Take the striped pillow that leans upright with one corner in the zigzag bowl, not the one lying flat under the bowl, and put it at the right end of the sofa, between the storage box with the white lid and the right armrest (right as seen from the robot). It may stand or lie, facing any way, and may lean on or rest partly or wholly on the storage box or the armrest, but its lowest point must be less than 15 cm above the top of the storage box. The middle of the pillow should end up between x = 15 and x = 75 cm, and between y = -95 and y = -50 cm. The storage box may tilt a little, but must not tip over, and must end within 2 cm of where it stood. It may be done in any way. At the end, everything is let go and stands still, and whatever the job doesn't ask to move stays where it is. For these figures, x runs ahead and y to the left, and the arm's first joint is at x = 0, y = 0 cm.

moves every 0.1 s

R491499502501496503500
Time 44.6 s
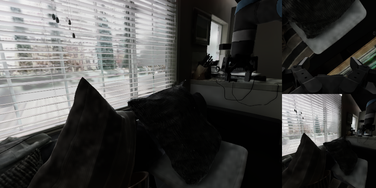C513 R602525397499600501599501513085

R482499504502493505500
R461497509505484511500
R442496512507477517500
R422494516509468522500
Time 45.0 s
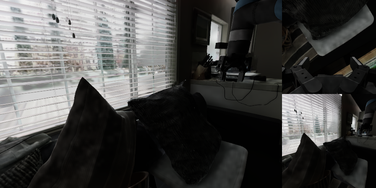C513 R594524399490599504597508524085

R408493519511462527500
R398492520512458529500
R393491521512456531500
R390491521513455532500
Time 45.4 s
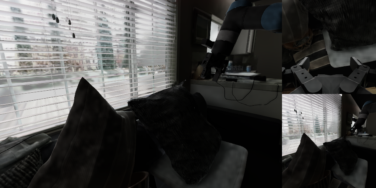C513 R571522404466594506579526555085

R389490521513454532500
R388490521513454532500
R389490520514454533500
R389490520514454533500
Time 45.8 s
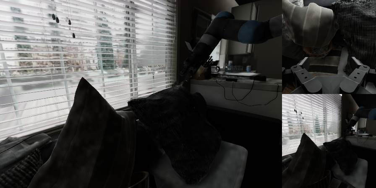C513 R544520410441581497544535583085

R389490520514454533500
R390490520513454533500
R390491519513454533500
R388493515512455532500
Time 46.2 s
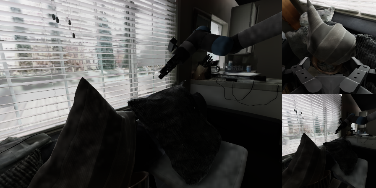C513 R518517415426563479500531595085

R387496511511456531500
R386500503508458529500
R385504496506460527500
R393509485502466522500
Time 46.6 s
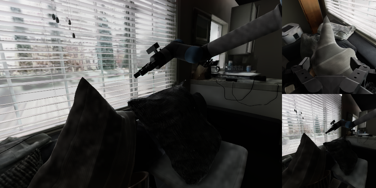C513 R490516417424547456460519590085

R402513477499471518500
R421514475497479513500
R438513476497484509500
R459510482497490505500
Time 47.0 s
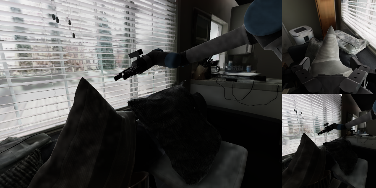C513 R470518412429537441441513580085

R475507488498494503500
R487505493499497501500
R494504496
R497503497
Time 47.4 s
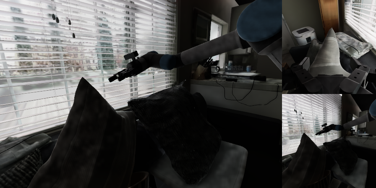C513 R466519410430536438438512577085

R499503498
R499502499
hold
hold
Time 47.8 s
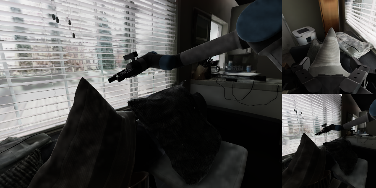C513 R465520410430536438438513577085

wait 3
R493502494500500500490
R485504489500500500490
R469509477500500500490
R455513468
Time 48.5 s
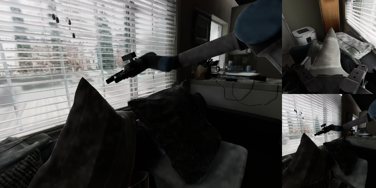C513 R463521408430536438438513577080

R449515463500500500495
R448515462
R454513465
R461511469
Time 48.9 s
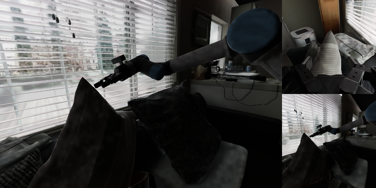C513 R450524399431536437437513577075

R473508477500500500460
R482506485500500500460
R490503491500500500460
R495502496
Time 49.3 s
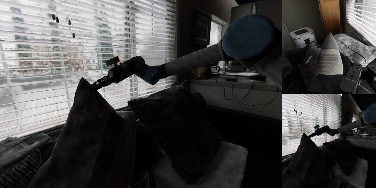C513 R445526394431535437437513577060

R497501498500500500460
R498501500500500500460
R499501500500500500463
R500500500500500500465
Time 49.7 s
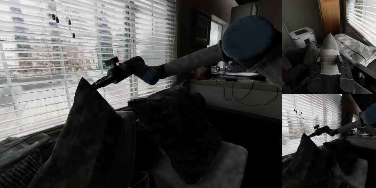C513 R444526394431535437437513577029

R500500500500500500469
R500500500500500500475
R500500500500500500475
R500500500500500500475
R499493497
R497487495
R494476491500499500490
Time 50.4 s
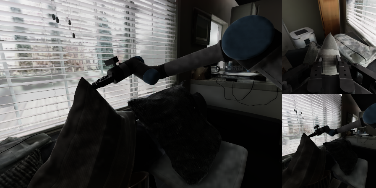C513 R444526393431535437437514577025

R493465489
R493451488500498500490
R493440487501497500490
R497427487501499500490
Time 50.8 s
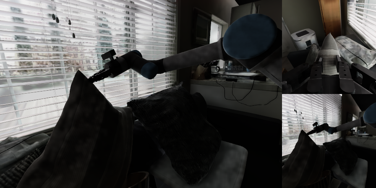C513 R442517391432536436436514576025

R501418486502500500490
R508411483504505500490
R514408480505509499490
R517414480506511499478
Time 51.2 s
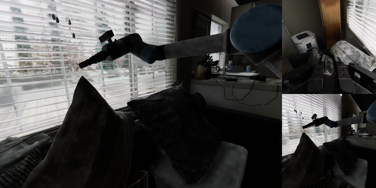C513 R442498387430538439439513578014

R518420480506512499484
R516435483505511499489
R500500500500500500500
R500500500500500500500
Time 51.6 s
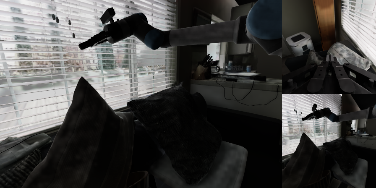C513 R445484384426541446445510583002

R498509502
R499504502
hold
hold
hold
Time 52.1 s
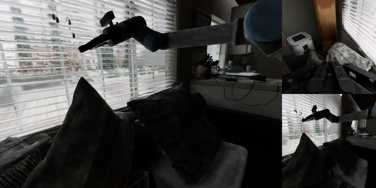C513 R445486384427540445444510582002

R506504507499499500540
R510508513499499501540
R521517525498497502540
R530524536498496503540
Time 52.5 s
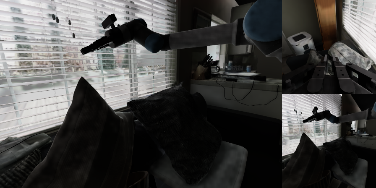C513 R446488386427540444443511581009

R539532545498495503540
R545538552497495504540
R546548552497495504540
R544556550497496504540
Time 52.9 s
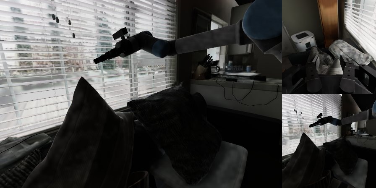C513 R456498399429536440439511578051

R537563540498497503540
R529567531498498502529
R521559520499499501515
R514551513499499501505
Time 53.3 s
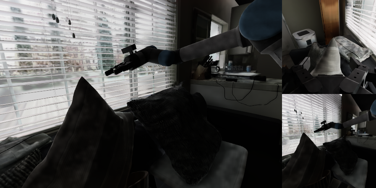C513 R463513407430534438437510577084

R509536507
R505524504
R503514502
R502508501
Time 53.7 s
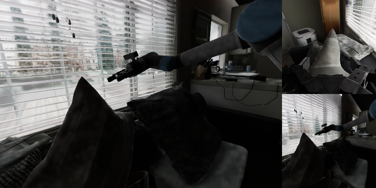C513 R465519409430534437437510577085

R501505500
R501503500
R501502500
hold
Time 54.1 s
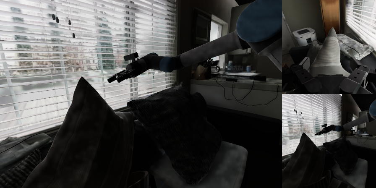C513 R465520409430533437437510577085

hold
hold
hold
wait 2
R491501495500500500490
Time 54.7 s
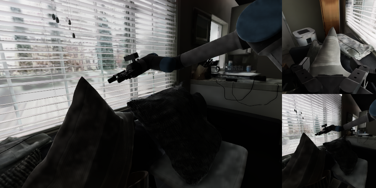C513 R465521409430533437437511577085

R483503489500500500490
R467508478500500499490
R452511468
R447513463500499499495
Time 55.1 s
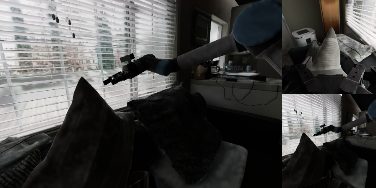C513 R459522405430534437437511577075

R446513461
R452511464
R459510468
R471507476500500500460
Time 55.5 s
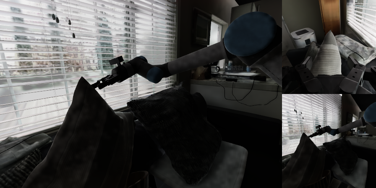C513 R447525396430534437436512576075

R481505483500500500460
R489502490500500500460
R493501494
R496500497500500500460
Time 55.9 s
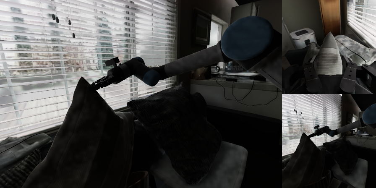C513 R444526393430534437436512576045

R498500498500500500460
R499500499500500500463
R500500500500500500466
R500500501500500500469
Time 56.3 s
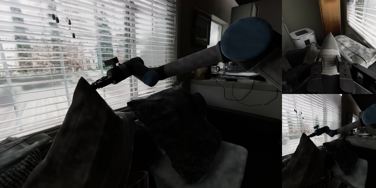C513 R443526393430534437436512576026

R501500501500500500475
R501500501500500500475
R501500501500500500475
R500494499
R499489497
R497481495500499499490
R495474492
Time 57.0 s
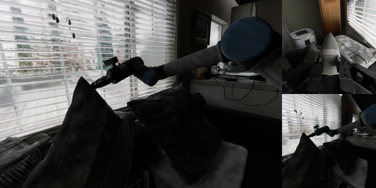C513 R443525393431534436436512576025

R495471491500499498490
R495471491
R497476493
R498481495
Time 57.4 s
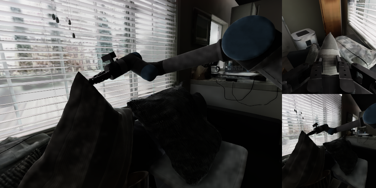C513 R442520391432535436436514576025

R499486496
R500489497
R500491497
R500492498
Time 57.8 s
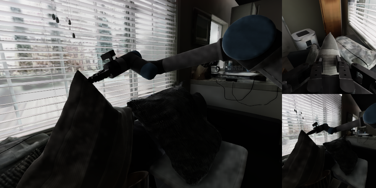C513 R441519391432535436436514576025

R500493498
R500494499
R501496499
hold
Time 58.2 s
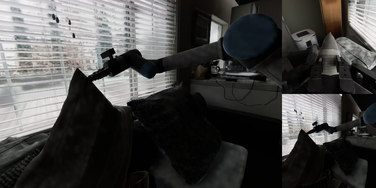C513 R441517390432535436436513576025

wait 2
R500503500
R500503500
R500503500
R500503500
R500503500
R500502501
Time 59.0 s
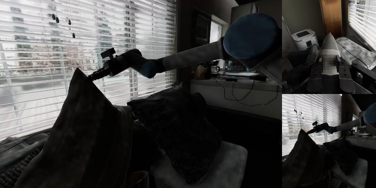C513 R442517390432535436436513576025

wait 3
R499494500
R499487500
R499472499
R499458497500499500490
R501444494501500499490
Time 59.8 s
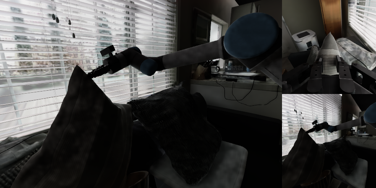C513 R441513390432535436436514575025

R504433491502502499490
R509424487504506499490
R514418483506509499490
R516420481506511499490
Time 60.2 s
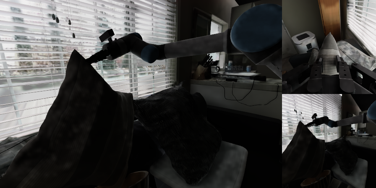C513 R442500388431537438438513577025

R517424480507512499490
R515437483506510499490
R513449486505509499490
R509465490503506499490
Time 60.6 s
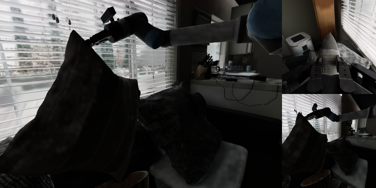C513 R446482384426541447446510583025

R506477493502504500490
R504486496
R502491497
R502494498
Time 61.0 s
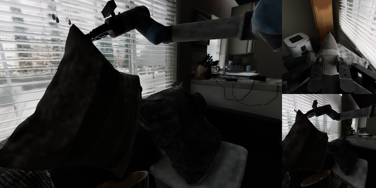C513 R447479383425542449448509585025

R501495498
R501496499
R501497499
hold
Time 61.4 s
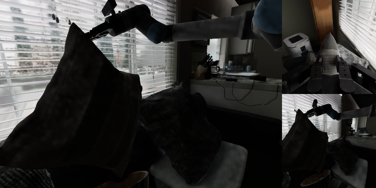C513 R447477382424542450448508585025

hold
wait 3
R509495496
R519488492501501499490
R539476483
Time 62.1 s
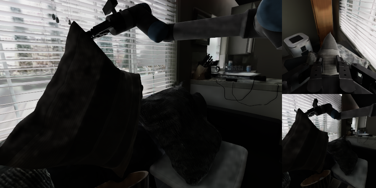C513 R449476381424542450448508585025

R555465476503503499490
R572455471503504499490
R584448467504504499490
R594448473504506499490
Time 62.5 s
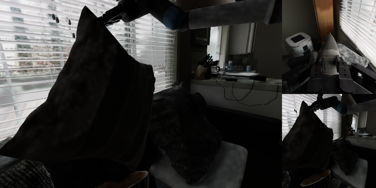C513 R465466375423544453450507587025

R602449479504507499490
R607458495503509499490
R610465509503511499490
R611476525502512499490
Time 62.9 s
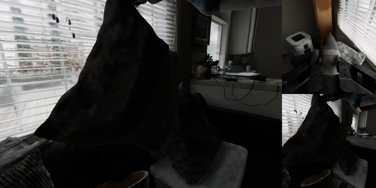C513 R490454372421546460457504590025

R610484538502513499490
R609490547501514500490
R608494552501514500490
R607496555501515500490
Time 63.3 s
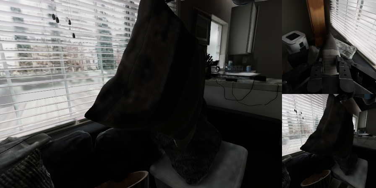C513 R516451383417546469467503594025

R607496556501515500490
R606497557500515500490
R606497557500515500490
R606498558500515500490
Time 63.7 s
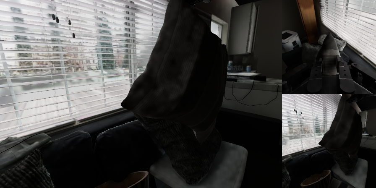C513 R539450395414547479477502597025

R606500559500516500490
R605502560500517500490
R604503561500518500490
R603505562500519500490
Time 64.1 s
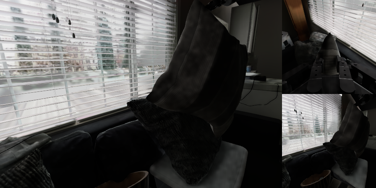C513 R567451411412547492492502600025

R603506563500520500490
R602508564500521500490
R603510565500521500490
R603511566500521500490
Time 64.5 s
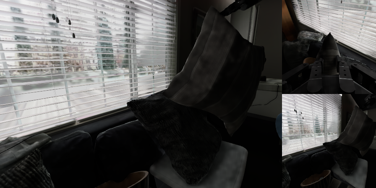C513 R592453427412548507509502600024

R603512567500521500490
R604512567500521499490
R604513568500521499490
R604513568500521499490
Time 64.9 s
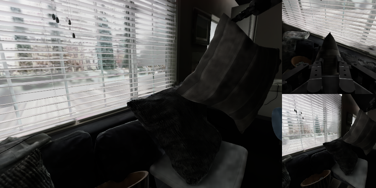C513 R616456443415548523527502596024

R605513568500521499490
R605514568500521500490
R605515568500521500490
R604519568500521500490
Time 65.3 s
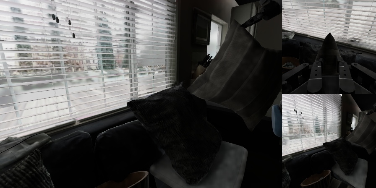C513 R640459459421548537543502590024

R603523568500520500490
R601529568500519499490
R600535567500518500490
R597542567500517500490
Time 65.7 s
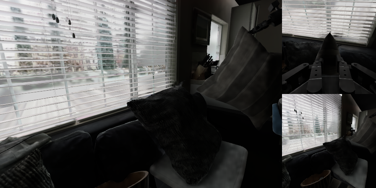C513 R664465475428549549557501582024

R595548566500516500490
R593552566499515500490
R592555565499514500490
R592556565499514500490
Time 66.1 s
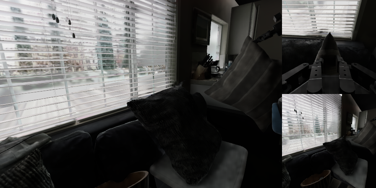C513 R686477491435549558567501575024

R591557565499514500490
R591558565500514500490
R591558565500514500490
R589562564500513500490
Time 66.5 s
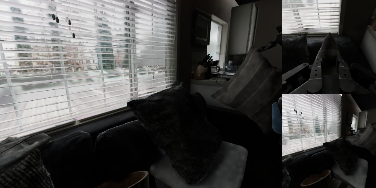C513 R707490506442550564575501567024

R586566562500513500490
R580575558499512500490
R574583555499511499490
R565593549499509499490
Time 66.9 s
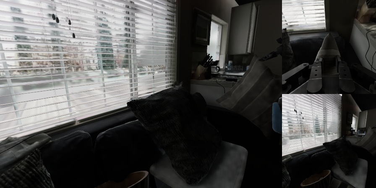C513 R724504519448550569580501560024

R557600544499507499490
R548599538499506499490
R541596533499505499490
R532580525499504499490
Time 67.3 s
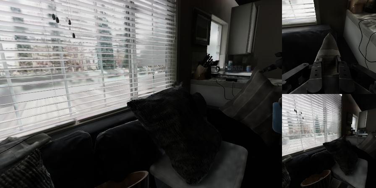C513 R738530530453551572584500555024

R525564520
R517543513
R511527508
R507516505
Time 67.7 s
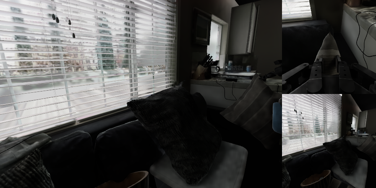C513 R742541533454552572585500553024

R504509503
R503505502
R502501501
hold
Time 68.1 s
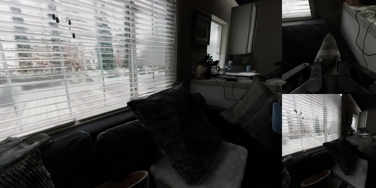C513 R743544534455552572585500553024

R500498499
R499497499
R499498499
R499498499
R499498499
R499498499
R500498499
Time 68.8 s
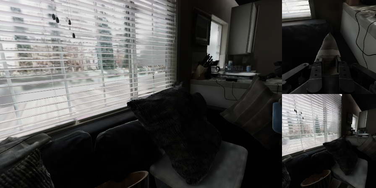C513 R743543534455552572585500553024

hold
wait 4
R494509504499500499490
R489517508498500498490
R480531516497501497490
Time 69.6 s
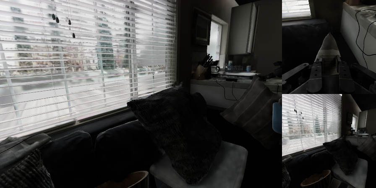C513 R742544534455553572585500553024

R473542523495501495490
R464545532495501495490
R458544539495500494490
R455541546496500495490
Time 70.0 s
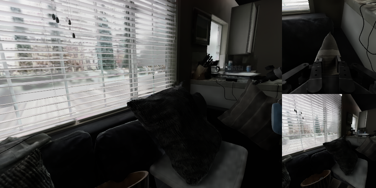C513 R735553541458557570585498552024

R455538550496499495490
R457538554496499496490
R460541556495499497490
R465544558494499499490
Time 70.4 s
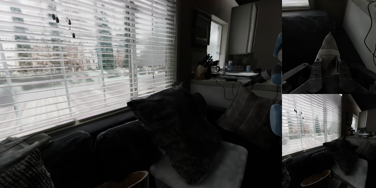C513 R724560554459560569584496553025

R469547559493499500490
R475550559492498501490
R479553559491498502490
R484551554490498502490
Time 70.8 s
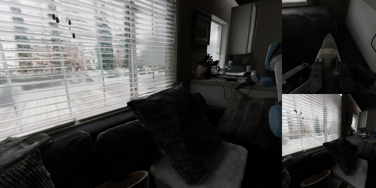C513 R718568566458563566584498555025

R487548549491499502490
R490544544491499503490
R492540539492499503490
R494536535493499503490
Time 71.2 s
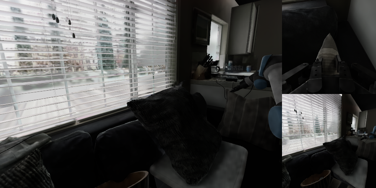C513 R716578579456567560583504556025

R495533531493499503490
R496526522495499502490
R497520514496500501490
R498514507
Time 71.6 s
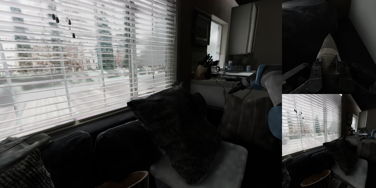C513 R715583585454568557582508556025

R498511503
R498509502
R498508501
R498507501
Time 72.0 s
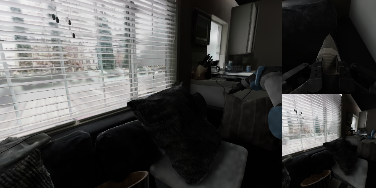C513 R715584586455569557583508556025

R499505500
R499504500
R500503499
R500502499
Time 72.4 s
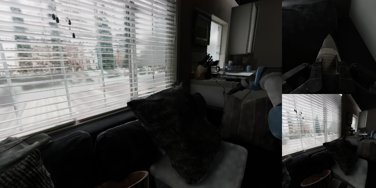C513 R714585586455569557583509556025

R500502499
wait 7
R501500499500500500540
R501500499500500500540
R501500499500500500540
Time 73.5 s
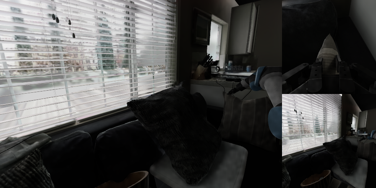C513 R714585586455569557583509556026

R501500499500500500540
R501500499500500500540
R501499500500500500540
R501498500501500500528
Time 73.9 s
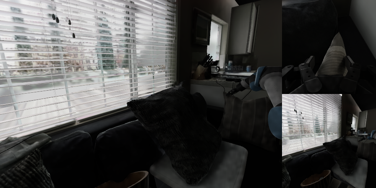C513 R714586586455569556583509556065

R501498500501500500520
R500498501501500500519
R500497501501500500511
R500496501
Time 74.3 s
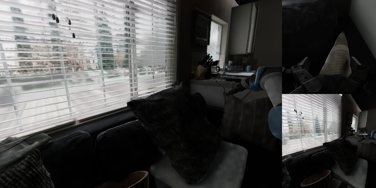C513 R714586586454569557583509556085

R500497501
R500497501
R500497500
R500498500
R500498500
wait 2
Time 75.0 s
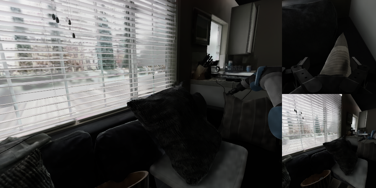C513 R714585586454568557583509556085

R504494496
R509489491
R514480483
R518474476
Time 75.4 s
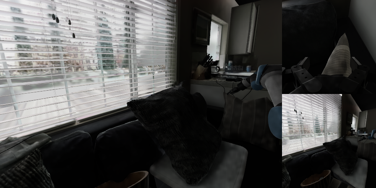C513 R716583584455568557583508556085

R518467463
R516462452
R512459443
R509458438
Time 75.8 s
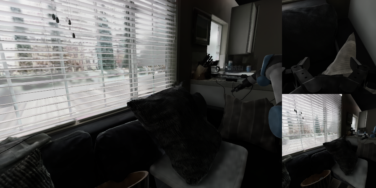C513 R720574574455568557583509556085

R505464444
R503471453
R501481467
R501489480
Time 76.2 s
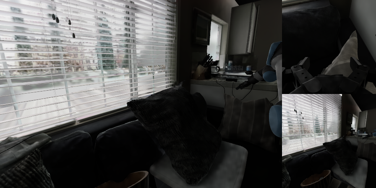C513 R721566562455568557583509556085

R500495489
R500498495
R500500498
hold
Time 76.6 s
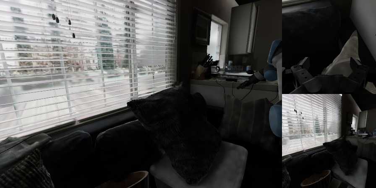C513 R721565560455568557583509556085

hold
hold
hold
hold
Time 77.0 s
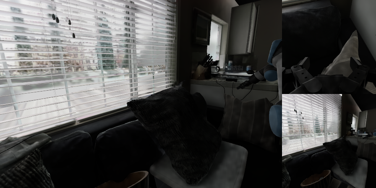C513 R721565560454568557583509556085

hold
hold
hold
hold
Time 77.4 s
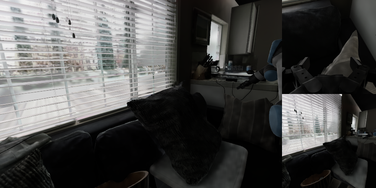C513 R721565560454568557583509556085

hold
hold
hold
hold
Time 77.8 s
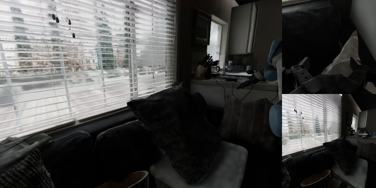C513 R721565560454568557583509556085

done
